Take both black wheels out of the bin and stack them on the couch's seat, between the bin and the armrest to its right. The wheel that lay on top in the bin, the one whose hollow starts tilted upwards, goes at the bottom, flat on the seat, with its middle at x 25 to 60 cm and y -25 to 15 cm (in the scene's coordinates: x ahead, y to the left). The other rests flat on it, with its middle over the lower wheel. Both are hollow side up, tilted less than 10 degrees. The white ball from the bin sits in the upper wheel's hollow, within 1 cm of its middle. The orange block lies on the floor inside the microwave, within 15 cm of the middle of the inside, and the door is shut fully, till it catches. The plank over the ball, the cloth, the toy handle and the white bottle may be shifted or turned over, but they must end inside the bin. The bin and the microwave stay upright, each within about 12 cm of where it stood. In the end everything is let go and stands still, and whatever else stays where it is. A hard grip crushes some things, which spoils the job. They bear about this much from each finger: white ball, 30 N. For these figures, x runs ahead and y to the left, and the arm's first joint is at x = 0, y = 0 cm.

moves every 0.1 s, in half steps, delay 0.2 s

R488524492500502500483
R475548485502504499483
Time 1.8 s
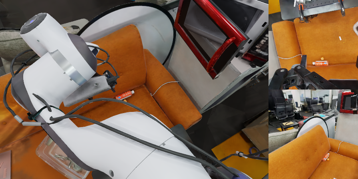C566 R468655312528596493408525468086e525588227

R455588475502506499486
R445606468504508498495
R440618466504510498500
R440616466504510498500
R440614466502510499500
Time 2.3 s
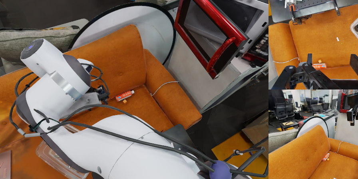C566 R458676306530595493407527474069e522587231

R441614468502510499500
R438616467504510498500
R438616467504510498500
R441616468503510497500
R442616470503510497500
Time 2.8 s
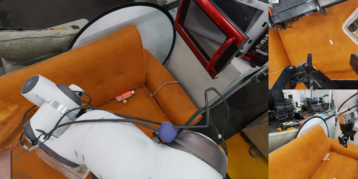C566 R442706296530595492406529483069e511589244

R440616470504510498500
R437614470504508498500
R439612469504508498500
R437614470504510498500
R438616471504510498500
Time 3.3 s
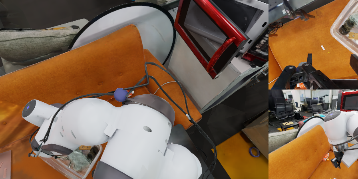C566 R428737287532594490405531492069e494598264

R440614470503510497500
R438614471503510497500
R436614472504510498500
R441616472505508497500
R447616472504508498500
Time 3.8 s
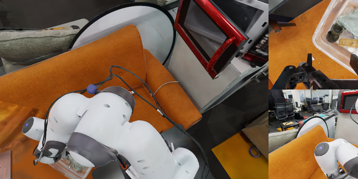C566 R413767278533594489406533501069e474619277

R465618477504506498500
R483620482502506499500
R507618486
R516614488
R520584495
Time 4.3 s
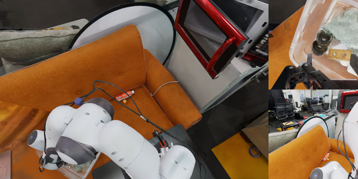C566 R407798270534593488407535507069e459642278

R514558498
R503520501
R498504501
R496498502
hold
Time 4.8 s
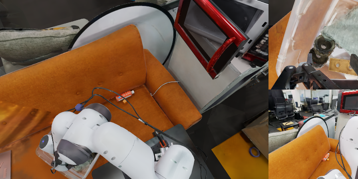C566 R410811269534593489406535507069e455653278

hold
R509522500502496499500
R518548496502492499500
R524578491501488502500
R524588491499486503500
R518566496501492502500
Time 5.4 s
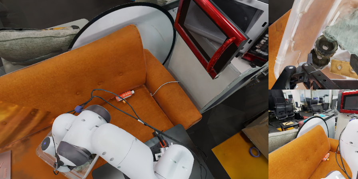C566 R414819268535593491406535502069e454657277

R510544498500496500500
R506530499
R510534498
R513540499
R510536498
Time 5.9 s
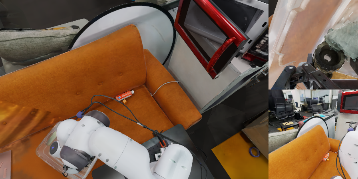C566 R418832267535593492406535498069e452668275

R505522497501500502460
R505512496500500500460
R505506496500500500460
R508506494499500498460
R506506495499500498460
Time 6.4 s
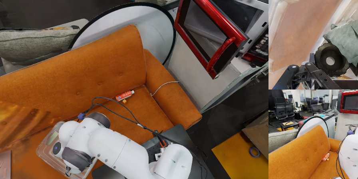C566 R418835268534594493406534498062e452672275

R506506495499500498460
R506506495
R506506495
R506506495
R506506495
R506506495
R506506495
R506506495
R506506495
R506506495
R506506495
R506506495
R506506495
R503486503
R500464513
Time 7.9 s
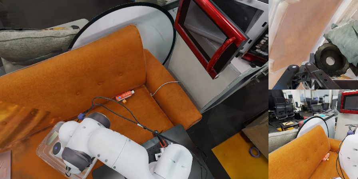C566 R418835268534594493406534498062e452670275

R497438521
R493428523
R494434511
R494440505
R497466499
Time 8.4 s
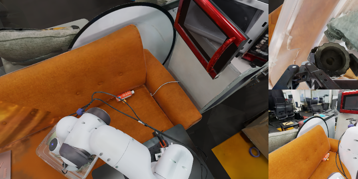C566 R417822273535594494406535498062e453661277

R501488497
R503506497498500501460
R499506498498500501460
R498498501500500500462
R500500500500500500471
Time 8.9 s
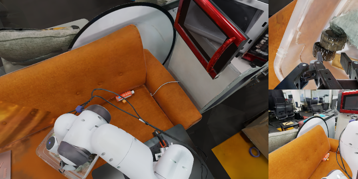C566 R417818273534594493406534498029e454656278

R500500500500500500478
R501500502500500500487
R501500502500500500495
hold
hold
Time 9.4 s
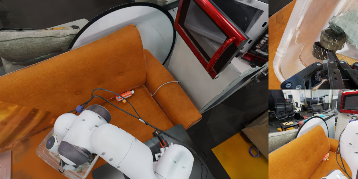C566 R417818273535594493406535498000e454657278

R493508494493506499540
R486518489486512498540
R481524487480514496540
R484522490482512495540
R490510492490506498540
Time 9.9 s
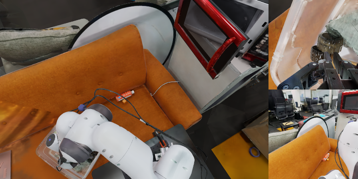C566 R415821271535592483407536502020e455660280

R493502494497500499540
R498500496500500500532
R499500498500500500523
R501500502500500500515
R500500500500500500506
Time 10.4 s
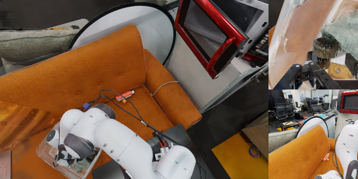C566 R413822270536591478407537502062e456665283

hold
hold
R508520494501498497500
R516542488499494494500
R518550487500496496500
R513542494501498497500
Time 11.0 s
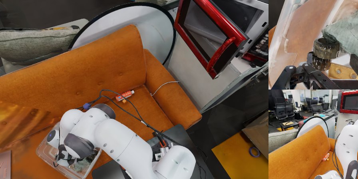C566 R415825268538590478408539500069e456667282

R511528499
R512528497
R513534494
R511534495
R506520499500500500460
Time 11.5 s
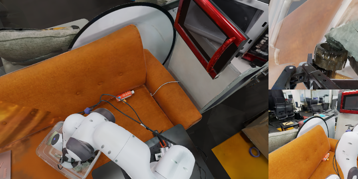C566 R419834266539589479408540500069e455674281

R504510500500500500460
R504508500502500499460
R506508499502500499460
R507508501502500499460
R507508501500500500460
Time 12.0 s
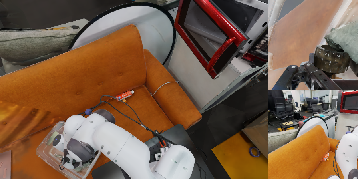C566 R419835266539590479408540500063e455676280

R507508501
R507508501
R507508501
R507508501
R507508501
R507508501
R507508501
R507508501
R507508501
R507508501
R507508501
R507508501
R500486504
R493464508
R487438510
R486424509
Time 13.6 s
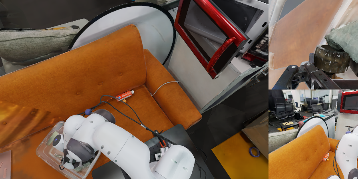C566 R418833267539590479408539500063e455673281

R491432504
R494440505
R496468502
R500488500
R503504497
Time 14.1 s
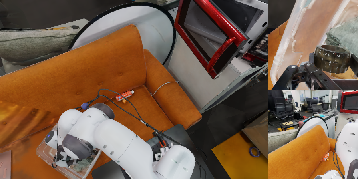C566 R415817269539590479408540500063e456661282

R501504497
hold
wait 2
R495474503
R490446507
R489404514
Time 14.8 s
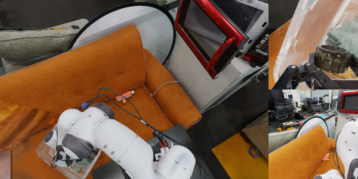C566 R414815269538590479408539500063e458655282

R493386519
R526412537502510499490
R556446554503516501490
R587486574503522505490
R599498584503524507490
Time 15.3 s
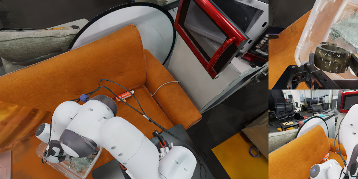C566 R417795277538590478409540506063e464641285

R604506586505526506490
R600510582505526506490
R591528577505526506490
R591542577505526506490
R585560575503526507490
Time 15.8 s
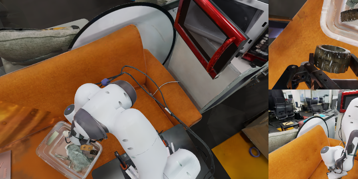C566 R442797299527593474411534531063e477636296

R584570571503526507490
R581574575504528509490
R582572577504528509490
R581570575502526510490
R581570575502526508490
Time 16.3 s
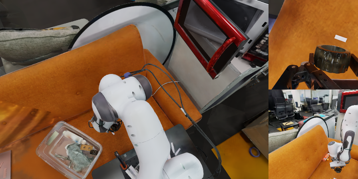C566 R465814319514595473420527554063e490646309

R577570575504526509490
R575570571504526509490
R551558549503518505490
R530548530502510504490
R503536512
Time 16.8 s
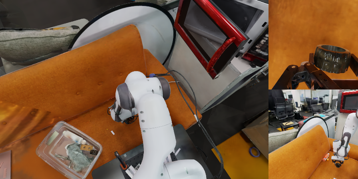C566 R486832337500597474434520572063e507663319

R501536506500502500490
R504536505
R504538505
R501522502
R499510503
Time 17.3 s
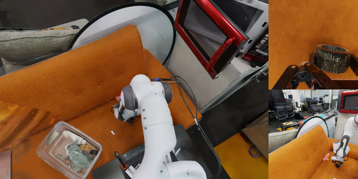C566 R487840338500596474435520573063e509671320

R499510503
R499510503
R499510503
R499510503
R499510503
R499510503
R499510503503500501514
R499510503503500501511
R499510503503500501511
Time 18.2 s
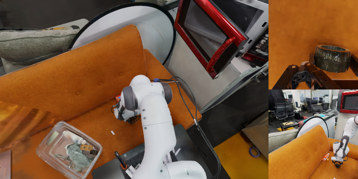C566 R487840338500596473435520573063e509672320

R502508499500500500506
R501498502
R501496502
hold
hold
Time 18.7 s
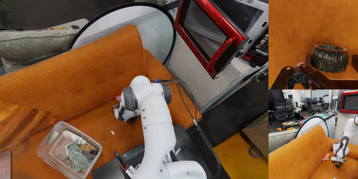C566 R487841339500597474435519573074e509673320

hold
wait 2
R500500500506500493500
R500500500511498486500
R497500497520496473500
R495500498528496465500
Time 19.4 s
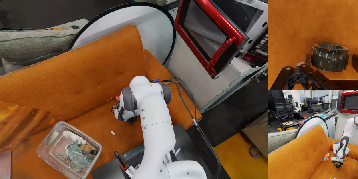C566 R488841339504597477435520574074e502673316

R500500500532494461500
R501500497531494462500
R504502500532494463500
R503502503532494463500
R503502503532496461500
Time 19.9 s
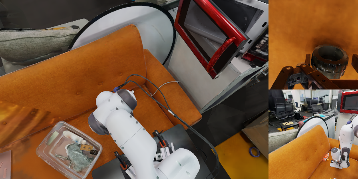C566 R487841338535594503438521576074e470677296

R500502500532496461500
R501502502530494464500
R503500503527496468500
R504502505520498476500
R500502504514498483500
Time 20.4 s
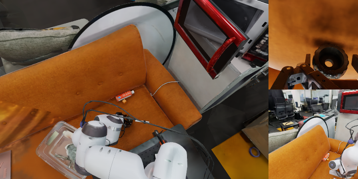C566 R487840338562573528441520578074e452690267

R502502504506500493500e503508503
R504502505e503498516
R503502503
R502504499
R499504494
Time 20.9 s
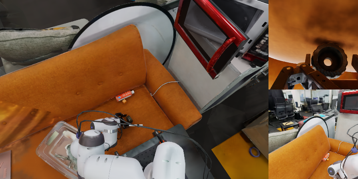C566 R487840339567567533442519579074e451695261

R502502495
R504502500
hold
hold
hold
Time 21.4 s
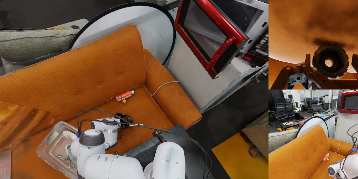C566 R487840339567567533442519579074e451695261

hold
hold
R500500500500500500460
R500500500500500500460
R500500500500500500460
R500500500500500500460
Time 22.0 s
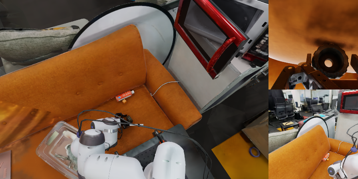C566 R487840339567567533442519579062e451695261

R500500500500500500460
R500500500500500500460
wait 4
R500494500491496504490
R499490498483492510490
R499480498470488521490
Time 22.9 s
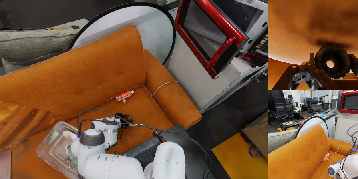C566 R487840339566567533440520578062e452692265

R501474497463486524490
R500472496459484526490
R500474496456484525490
R498484492457484526490e583424627
R499492494457484526490
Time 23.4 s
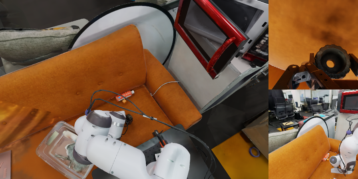C566 R487835339547587516426529560062e460677284

R499502494457482526490
R498506492457482526490
R494506492457484526490
R495504494457484526490
R496504495457482526490
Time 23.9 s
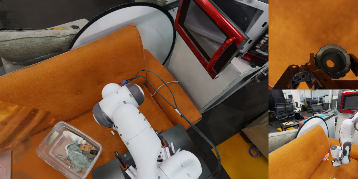C566 R487835338525596487411528536062e487667310

R493506494457482526490
R492508493457482526490
R493508494457484526490
R491506495457484526490
R492506497459482526490
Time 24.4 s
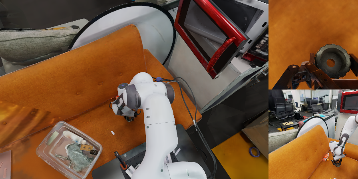C566 R487836337508588454402515512062e513675320

R492508497465486520490
R493510499474490514490
R491514500485494509490
R493516499494496505490
R492520497e475524489
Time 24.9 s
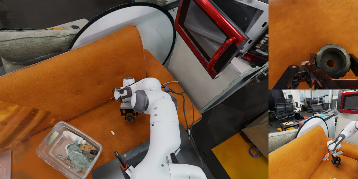C566 R487839336501574433400501499062e519692317

R494522496e473526488
R496516500
R495506498
R498498496
R498498496
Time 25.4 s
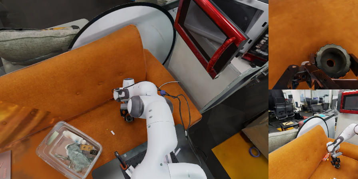C566 R486843336501574433400501499062e516698315

R496498495
R496498495
R497498497
hold
hold
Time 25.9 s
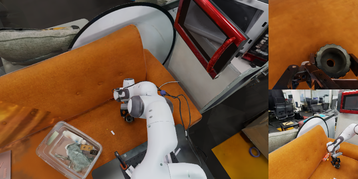C566 R486842336501574432400500499062e516698315

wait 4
R500500500500500500514
R500500500500500500512
R500500500500500500512
R500500500500500500507
hold
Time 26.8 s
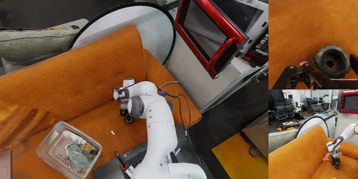C566 R486842336501574432400500499074e516697316

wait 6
R500474509
R498450519
R484430512503500497495
R469432495506500495495
R431444455515500491500
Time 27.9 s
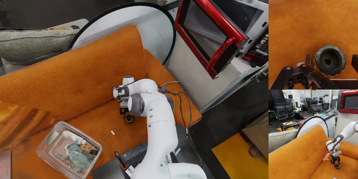C566 R485834339502574433400501498073e514688317

R410448434524500485500e436380501
R397446420527498483500e414382487
R398444424527498483500
R403446428524498485500
R408448430524498485500
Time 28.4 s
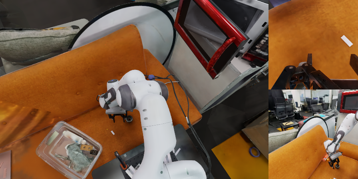C566 R462819324512584448401513499069e500663316

R404448432526498484500
R401446429527498483500
R404446430526498484500
R404448432526498484500
R408452435526498484500
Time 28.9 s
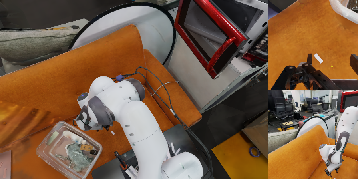C566 R437805305525591467404527502069e477646301

R407456433526498484500
R427490437519498489500
R448524440514500491500
R481574449508500494500
R491600451e459582473
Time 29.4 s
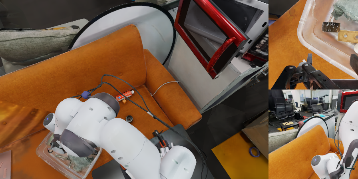C566 R416798287536592484407537507069e461643282

R498588461
R497562475
R497520493
R497504499
hold
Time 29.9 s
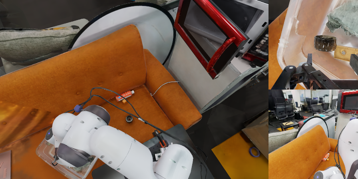C566 R416816278537592487408538507069e454656277

hold
R505522497499502498500
R515544493498504496500
R521566493497506497500
R522570494497506497500
R516552497
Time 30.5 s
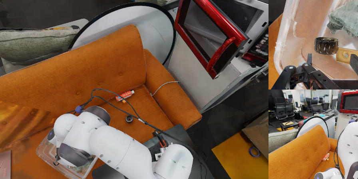C566 R419823277538591485409540509069e453661277

R511538495
R508528494
R511532495
R511534495
R509532496
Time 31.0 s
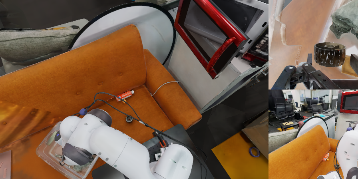C566 R423834276539590483409541510069e453670278

R504518498500500500460
R502512499500500500460
R504512498500500500460
R505512497500500500460
R505512497500500500460
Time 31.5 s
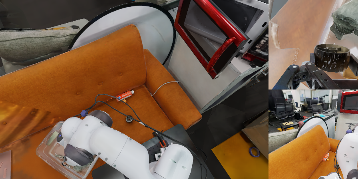C566 R424836276539591483409541510061e453673278

R505512497500500500460
R505512497
R505512497
R505512497
R505512497
R505512497
R505512497
R505512497
R505512497
R505512497
R505512497
R505512497
R505512497
R499494498
R492474497
R486454498
R482444499
R489450501
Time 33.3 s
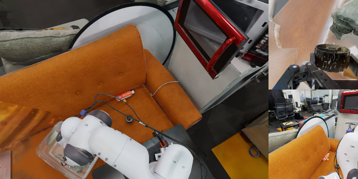C566 R422832276539591483409541510061e453670278

R493458499
R498476496
R499492498
R501504497
R499504498
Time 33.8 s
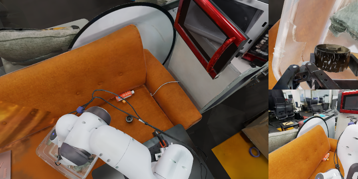C566 R420823276539591483409541510061e453661277

hold
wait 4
R496474502
R491446504
R484398508
R481374507
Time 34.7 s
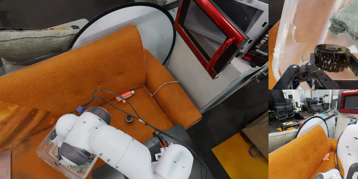C566 R419819276539591483409541510061e455657278

R498386521500504500490
R518408534503508501490
R555456562503518503490
R576480579504524505490
R590508590504526509490
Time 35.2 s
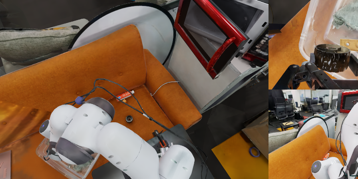C566 R420794284537591482410540517061e462639280

R590518589506526508490
R582536581506530508490
R576550577508532507490
R573572576507532510490
R574584574508532507490
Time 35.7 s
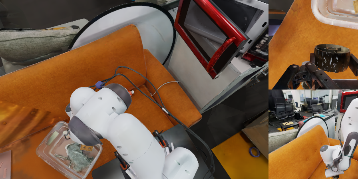C566 R442800307526594478416533544060e472637293

R568586574506534508490
R567584577508534507490
R564578576507532510490
R565578573509530509490
R543564550505520506490e533562529
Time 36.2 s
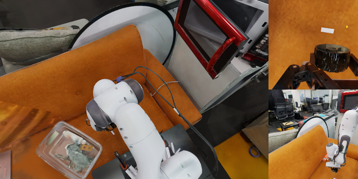C566 R463824329511597479434523572060e482654307

R522552529502512504490
R502536510
R502534508
R504534505502500499490
R503536505
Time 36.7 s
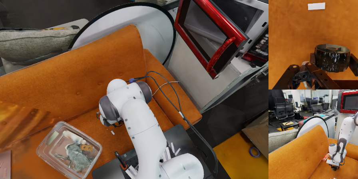C566 R468835334506598480440520577060e488666312

R502520504
R502506504
R502496504
R501496502
hold
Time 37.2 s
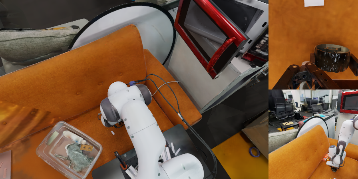C566 R468840335506598480440519577060e488671312

hold
hold
hold
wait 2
R500500500500500500514
R500500500500500500514
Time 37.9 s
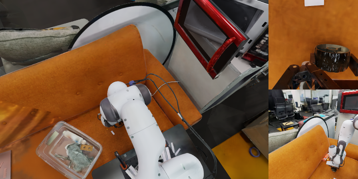C566 R468839335507598480440520577060e488671312

R500500500500500500514
R500500500500500500508
hold
hold
hold
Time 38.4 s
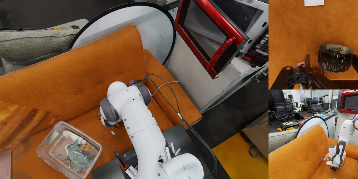C566 R468839335507598480440520577074e490671313

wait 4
R500502500494502507500
R499502498490504516500
R497504499479508530500
R498506501474508534500
R494508501471508538500
R489508501472508539500
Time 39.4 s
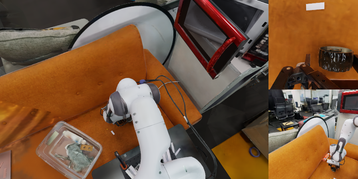C566 R468840334490594468440520578074e503675317

R486508498473510537500
R493506503475510536500
R493504503483506525500
R491502504489504518500e515532493
R493502503494500507500e492512497
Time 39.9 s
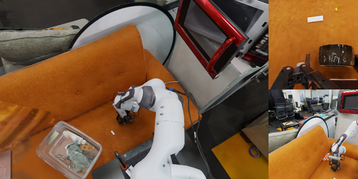C566 R467841333461578450440520578074e526686319

R494500505
R500502504
hold
hold
hold
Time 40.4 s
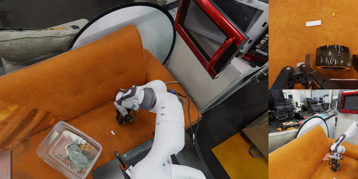C566 R467841333459575448440520577074e527689319

hold
hold
hold
hold
R500500500500500500460
R500500500500500500460
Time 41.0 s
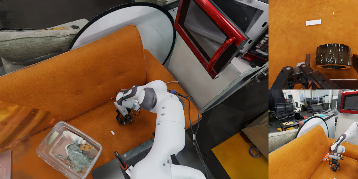C566 R467841333458575449440520577073e528689318

R500500500500500500460
R500500500500500500460
R500500500500500500460
R500500500500500500460
hold
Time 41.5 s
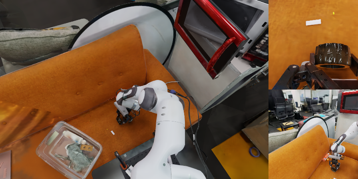C566 R467841333458575449440520577061e527688319

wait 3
R500492500507502490490
R500486500513504481490
R502472499522504466490
R503462497524504456490
R506460499526504452490
R505462497526506452490
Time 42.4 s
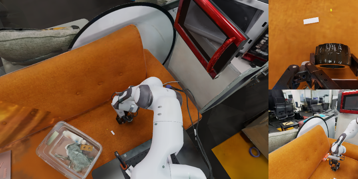C566 R466836334477590463448521583061e513676318

R519474502528506452490
R529480506528506452490
R537488509528506452490
R543494511528506452490
R547496516528506452490
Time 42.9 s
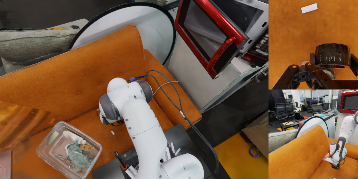C566 R470830334512598483460520590061e482664307

R542498516528506452490
R541496516529506453490
R539494517529506453490
R539494517529506453490
R535494519529506453490
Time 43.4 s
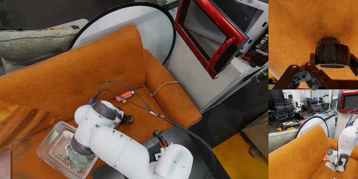C566 R483830337555583506473510596061e456675279

R527496516524506462490
R522498514519504469490
R510506511510504484490
R501512511506502493490
R496520506e510510522
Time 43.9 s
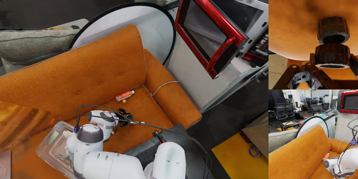C566 R490830339575564516478501598061e451688265

R497522503e513508527
R495514504
R495504504
R494504501
R494504501
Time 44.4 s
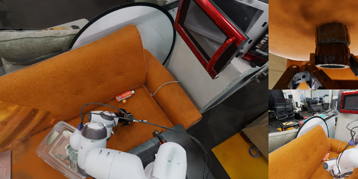C566 R490834340576563516479501598061e452692268

R494504501
R494504501
R494504501
R494504501
R494504501501500502514
R494504501501500502513
R494504501501500502513
R496500500501500502508
R496496502
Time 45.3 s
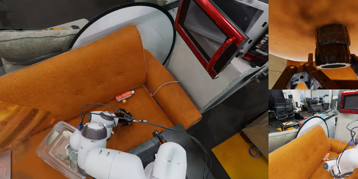C566 R490835339576563516478501598074e452692267

R498496501
hold
hold
hold
hold
hold
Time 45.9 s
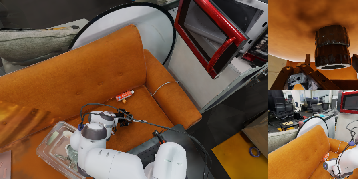C566 R489834339575564516478500598074e452690267

R488476499
R478454495
R458436484496496502469
R448438473495490504469
R423450458490480511472e479416474
R406456444486472517481e485408472
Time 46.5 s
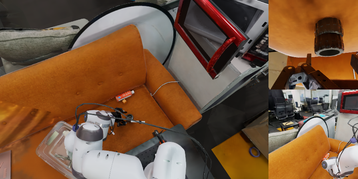C566 R479823336573566518473503596057e449678263

R394456439483472521490
R398454442484470518500
R395458441484470518500
R395460441484470518500
R396456442482472519500
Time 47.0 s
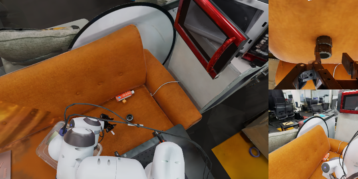C566 R451811321554581525447509584043e447658255

R397458444483472521500
R395458441483470521500
R395460441484470518500
R396460442484472518500
R396462442484472518500
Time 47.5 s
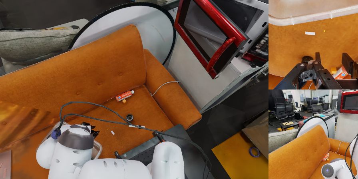C566 R425801307533591524426509567043e448644252

R410492445485476516500
R425518447488482512500
R444564451494490507500
R459586455497494503500
R474580468
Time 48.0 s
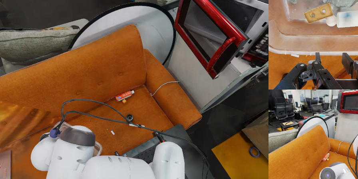C566 R404801292518597518414506551043e449642252

R479556479
R489520494
R495506498
hold
hold
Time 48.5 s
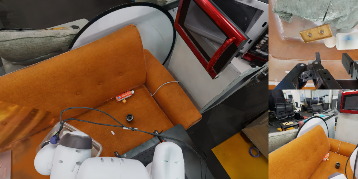C566 R401813287517597518413506549043e446655251

hold
R506530508502494504500
R513560514503484505500
R520582519504480509500
R516580519504482509500
R503554516503490505500
R497540512
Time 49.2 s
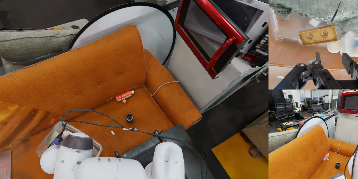C566 R405828290510597522408501538043e445666251

R482536519503500505500
R474542525505500511500
R482530517504498509500
R494512505
R497494499
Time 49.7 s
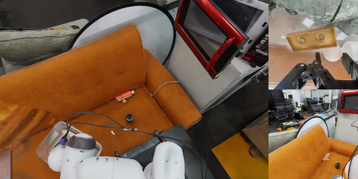C566 R402837294505597525407495537043e445675252

R498494501
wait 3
R499504503
R500510504502500504500
R500514504
R500516504
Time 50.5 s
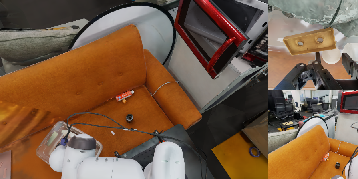C566 R401837294504597525407495537043e445677252

R497508503
R496502502500502500491
R498500501500502500492
R500500500500500500493
hold
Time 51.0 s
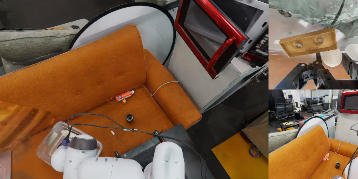C566 R401839295503597525407493537034e446679252

hold
hold
hold
hold
hold
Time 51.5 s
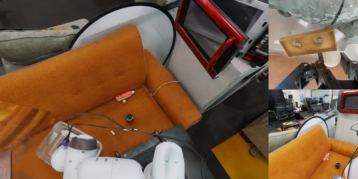C566 R401839295503597525407493537034e445676252

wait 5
R496480495
R493460490
R492440488
R498438490
R501420493
R499400494
R502378495
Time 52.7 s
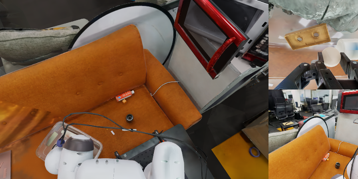C566 R400826293503597525407493537034e445665250

R509376496
R536408512495498498500
R559436528491496500500
R590476551487492501500
R605494559486490502500
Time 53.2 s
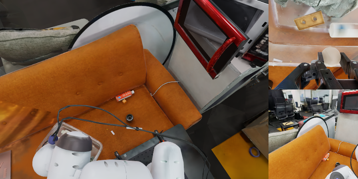C566 R405800295504597523407495536034e450642254

R613508558484490503500
R606510557484490503500
R603516556484490503500
R603524556484492503500
R601532557484492503500
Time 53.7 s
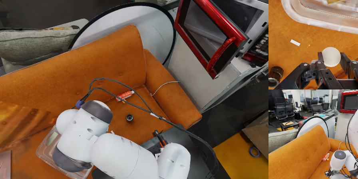C566 R434801310501599511404498529034e463637279

R602538558484490503500
R598536558484490503500
R598536560484490503500
R600534559484490503500
R600536559486490502500e630534567
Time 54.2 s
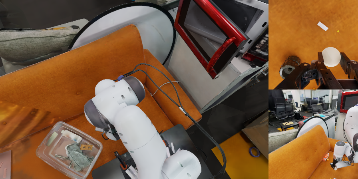C566 R462810325499600497402500521034e487643305

R592534556486490502500e622536549
R583534552486492502500
R551530534490494502500
R531530523495496503500
R503532505
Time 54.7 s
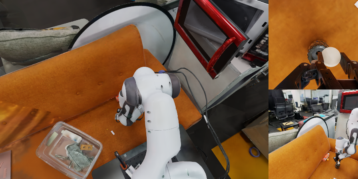C566 R486819339499599485401501514034e514652319

R496532506
R501534506
R504534505
R500522504
R498506505
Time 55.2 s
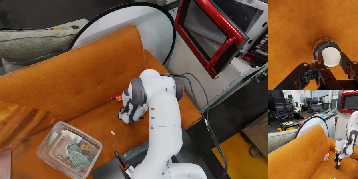C566 R487827339498599484401500513034e518659320

R500496504
R502496504
hold
hold
hold
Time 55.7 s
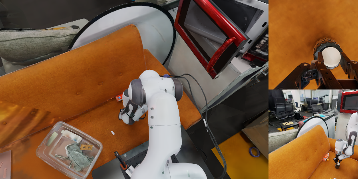C566 R487828340498599484401500513034e518661321

hold
hold
R500500500500500500517
R500500500500500500517
R500500500500500500515
R500500500500500500506
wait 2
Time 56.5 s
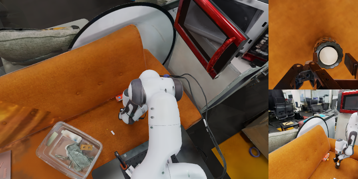C566 R487828340498599484401500513052e518658320

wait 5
R500476500
R500452500
R498438510504492500500
R496446515508486503500
R492476535513472505500
R491498548519462507500
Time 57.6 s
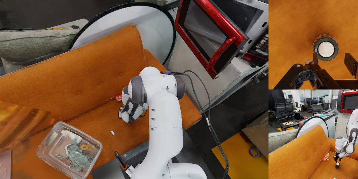C566 R486817342499599487400500507052e517653319

R492508559523460507500
R489508558525458506500
R489506556523458507500
R488506559523458507500
R491508557523458507500
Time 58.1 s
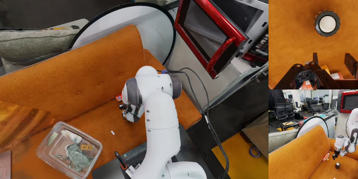C566 R484816356494600505405496469052e513654319

R493508556523458507500
R487518557518466505500
R488528559515474504500
R493538547508484503500
R493538532503494503500
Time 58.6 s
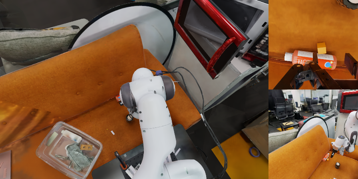C566 R481819371486597519421500439052e510662319

R494522516
R497506508
R497500497
hold
hold
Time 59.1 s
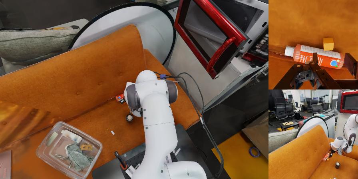C566 R480824375484597521422501437052e514669321

hold
hold
hold
hold
hold
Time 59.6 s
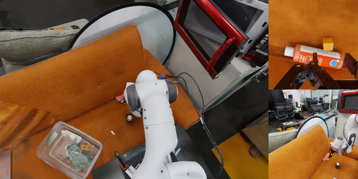C566 R480824375484597520422500437052e515672320

hold
R493526503500498500495
R485552507500498500495
R477574513501496502500
R478576515
R485558516
R489546514
R490538511
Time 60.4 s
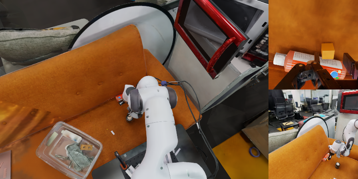C566 R476839377483597520424500435046e517684319

R493538510
R495526504500498500460
R497510503500498500460
R499498503500500500460
R500500500500500500465
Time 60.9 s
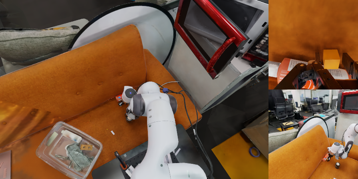C566 R475845378483597520424500435034e519694317

R500502496498500501474
R501502497500500500474
R501502497500500500474
hold
hold
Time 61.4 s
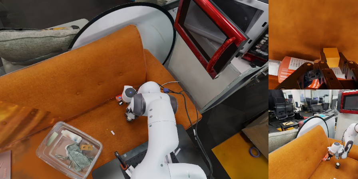C566 R475845379483596520424500435026e519692317

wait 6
R504476494
R509448491
R515400489
R521372488
R521362488500504500490
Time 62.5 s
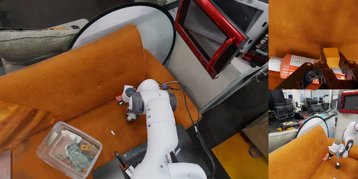C566 R476836378483596520424500435026e518682319

R519364493500508500490
R513368505501510502490
R511366510503512501490
R512366521503514501490e526384470
R509368524503516501490
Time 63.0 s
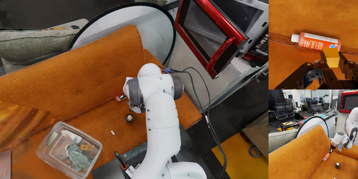C566 R481801378484596523419501441026e518649318

R505370524503518503490
R508368527503516503490
R510368526503516501490
R510368526503516501490
R511368524503516501490
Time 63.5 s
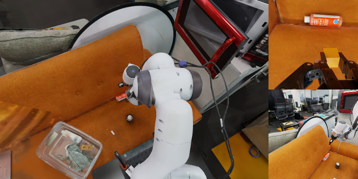C566 R484764387488595529410502457026e525621305

R512372521503516501490
R520372519503514501490
R522374514503512501490
R529376506501510502490
R532376507503510501490
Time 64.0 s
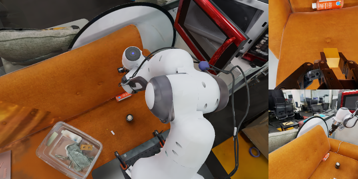C566 R487734393491594533405502469026e531605290

R538376502503508501490
R539380499503508501490
R546380494501506502490
R548382493500506500490
R553384486
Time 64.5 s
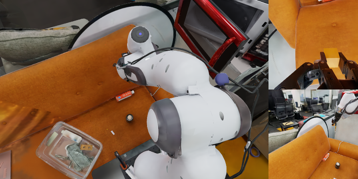C566 R498703394493593537402501478026e528593270

R555384486500502500490
R562386482
R566388480500502500490
R570390476
R571390473
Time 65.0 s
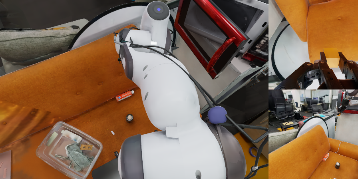C566 R515670390494593537402501482026e515588250

R575392472
R573392473
R573392473
R573390473
R573390473
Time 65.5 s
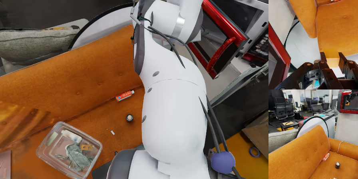C566 R534642383494593537402501482026e513588243

R575392472
R577394475
R578396479
R587414493
R591430502
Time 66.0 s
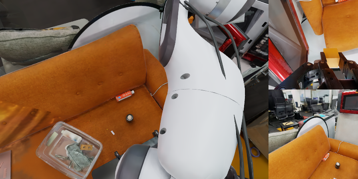C566 R554615377494593537402501482026e520588246

R603458523
R611474535
R616490545
R615498548
R586498537
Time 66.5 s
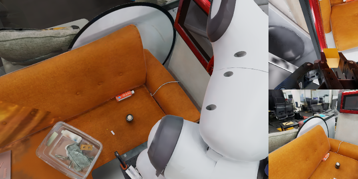C566 R578608383494593537402500482026e533589257

R560496525
R524490509
R507492501
R499496498
hold
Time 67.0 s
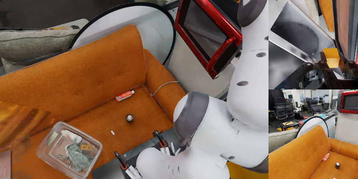C566 R591608389493593537402500481026e545594268

R505498497
R505498497
hold
hold
hold
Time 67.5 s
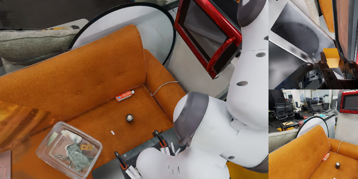C566 R592608389494593537402501482026e544594267

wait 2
R500526496
R503550492500504500490
R501574488
R501576488501506502490
R494554487
R490528489
R478504486
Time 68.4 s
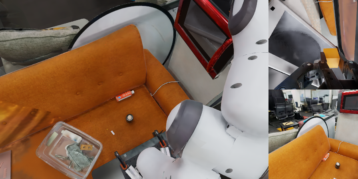C566 R592624386495593536401500486026e538590261

R475500485
R468502484502496499490
R462502480502492499490
R447502472500488500490
R437500468501486502490
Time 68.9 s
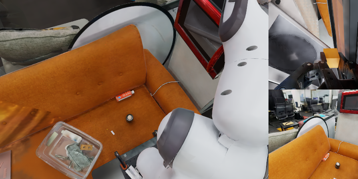C566 R585624382495593536401501483026e532589255

R426502468501486502490
R427502472501486502490
R438502480500488500490
R449502486501490502490
R474502492
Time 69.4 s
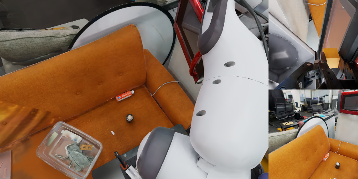C566 R568624375490593535404501471026e524587247

R492500497
hold
hold
hold
hold
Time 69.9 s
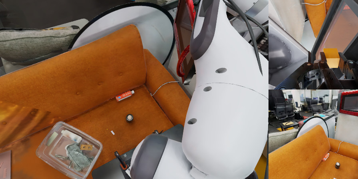C566 R565625374489593536405501469026e522587245

hold
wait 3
R518512516508502503490
R538524531519504507490
R559542547529506511490
R562546553532506512490
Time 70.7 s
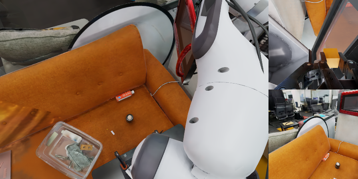C566 R571627379487589544404500471026e524587246

R555542561533510513490
R552540564533512513490
R548540570533514513490
R544540572531514514490
R542540571530516513490
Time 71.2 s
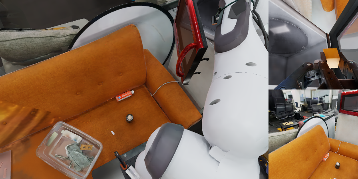C566 R584637393483573567402496479026e529588251

R545542568527518512490
R542544558524520509490
R537544551521520508490
R537544542520524504490
R538546540517524503490
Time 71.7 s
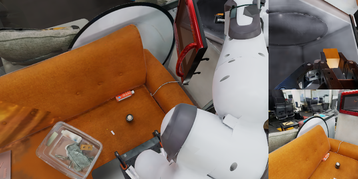C566 R595649409489554583401488494026e538591262

R539550537516526501490
R540550539516526501490
R531544528511520499490
R521534521506512499490
R514522511504506500490
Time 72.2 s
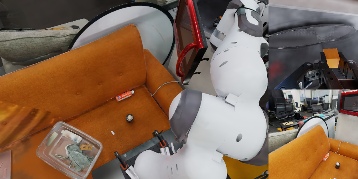C566 R604663418506543590402486514026e543596272

R510522508
R506514504
R503502501
R501494497
hold
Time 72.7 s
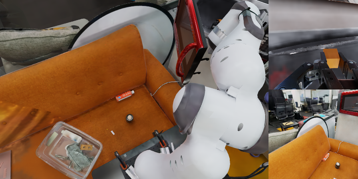C566 R606667420508541591402485516026e546598277

hold
hold
hold
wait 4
R500500500500500500517
R500500500500500500517
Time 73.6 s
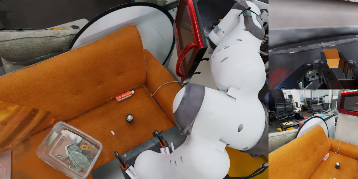C566 R606667420509541591402485516026e546598276

R500500500500500500517
R500500500500500500511
hold
hold
hold
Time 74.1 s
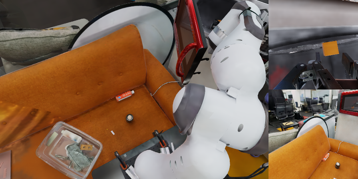C566 R606667420509541591402485516043e545598275

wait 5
R496480491
R491458480
R472440469494486496500
R455440464487474495500
R445442462481466498500
R444438460482466495500
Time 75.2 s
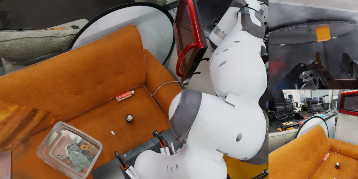C566 R599654414499545589401489504043e540593267

R444436460476470496460
R447438456472476497460
R449438456463484497460
R450436455462488498469
R455434455458492495478
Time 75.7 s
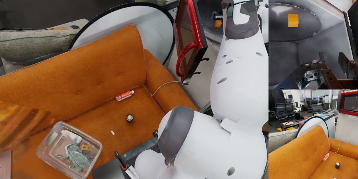C566 R585639405482562576402490484021e534589258

R455430455459494493487
R453420447457496483500
R446410441454494477500
R432418448462496480500
R422438461471498485500
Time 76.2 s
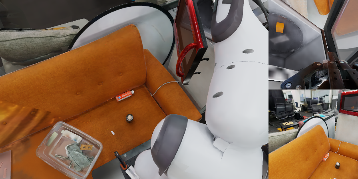C566 R571619391487587547402495480000e530588254

R401474486484498490500
R383488495493500494500
R395510498
R421524495
R464552499
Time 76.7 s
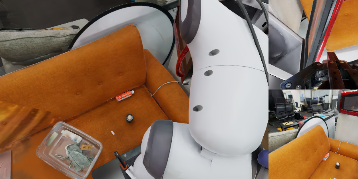C566 R544611386492594534402500478000e526588253

R490566502
R513568500
R517558499
R524532495
R529512495
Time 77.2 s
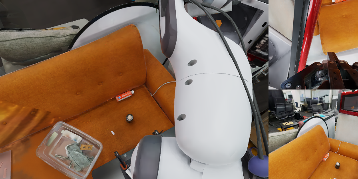C566 R541626385493594534402500479000e523587248

R533498496
R535498495
R550498488
R568496480
R590496476
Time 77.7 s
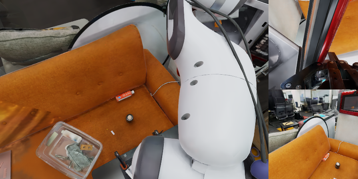C566 R551627383493594534402500479000e524587247

R596496480
R598496492
R599496500
R597496510
R595496515
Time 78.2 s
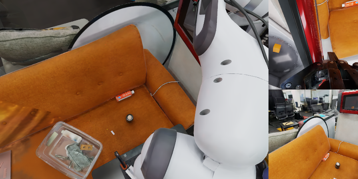C566 R573626380493594534402500479000e528588250

R570496518
R554496517
R537496514
R537496514
R539500517
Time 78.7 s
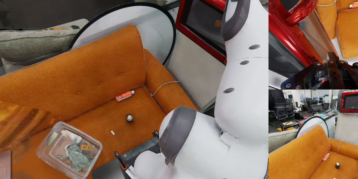C566 R590626383493594534402500479000e536590259

R542500518
R547498520
R560498525
R567498526504504494500
R571498524504504494500
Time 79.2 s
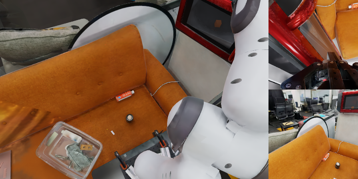C566 R594625386490594532403497478000e541592265

R542500514
R504500505
R496496500
hold
R502504499
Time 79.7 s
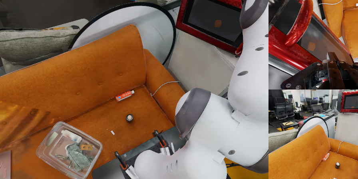C566 R603625389493594534402500479000e545595270

hold
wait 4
R474498505
R447494509
R421488506
R416486499
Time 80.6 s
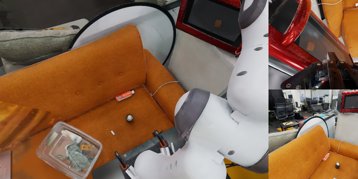C566 R598625391492594534402500479000e543594268

R429476471500500500540
R440464451500500500540
R464460442500500500540
R474470453500500500540
R491492480498500501540
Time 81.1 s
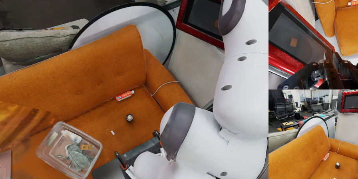C566 R581617383493594534402501479020e536590260

R497502495499500503540
R498502501501500502540
R500500500500500500540
R497498499500500500533
R497498499500500500524
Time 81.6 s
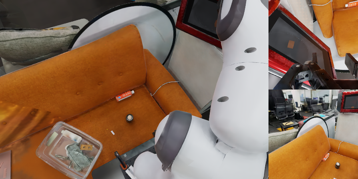C566 R581616381493594534402500480062e533589256

R497498499500500500516
R499500498500500500507
hold
hold
hold
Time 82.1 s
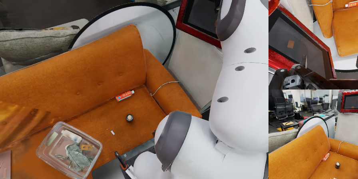C566 R580616380493594534402500480086e533589256

hold
hold
hold
hold
hold
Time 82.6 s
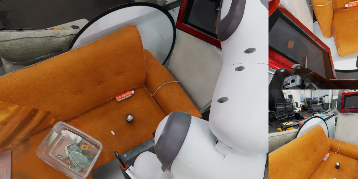C566 R580616380493594534402500480086e533589256

hold
hold
hold
hold
hold
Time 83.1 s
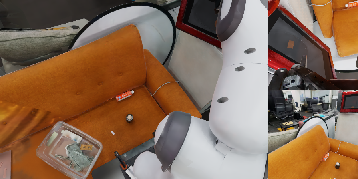C566 R580616380493594534402500480086e533589256

done
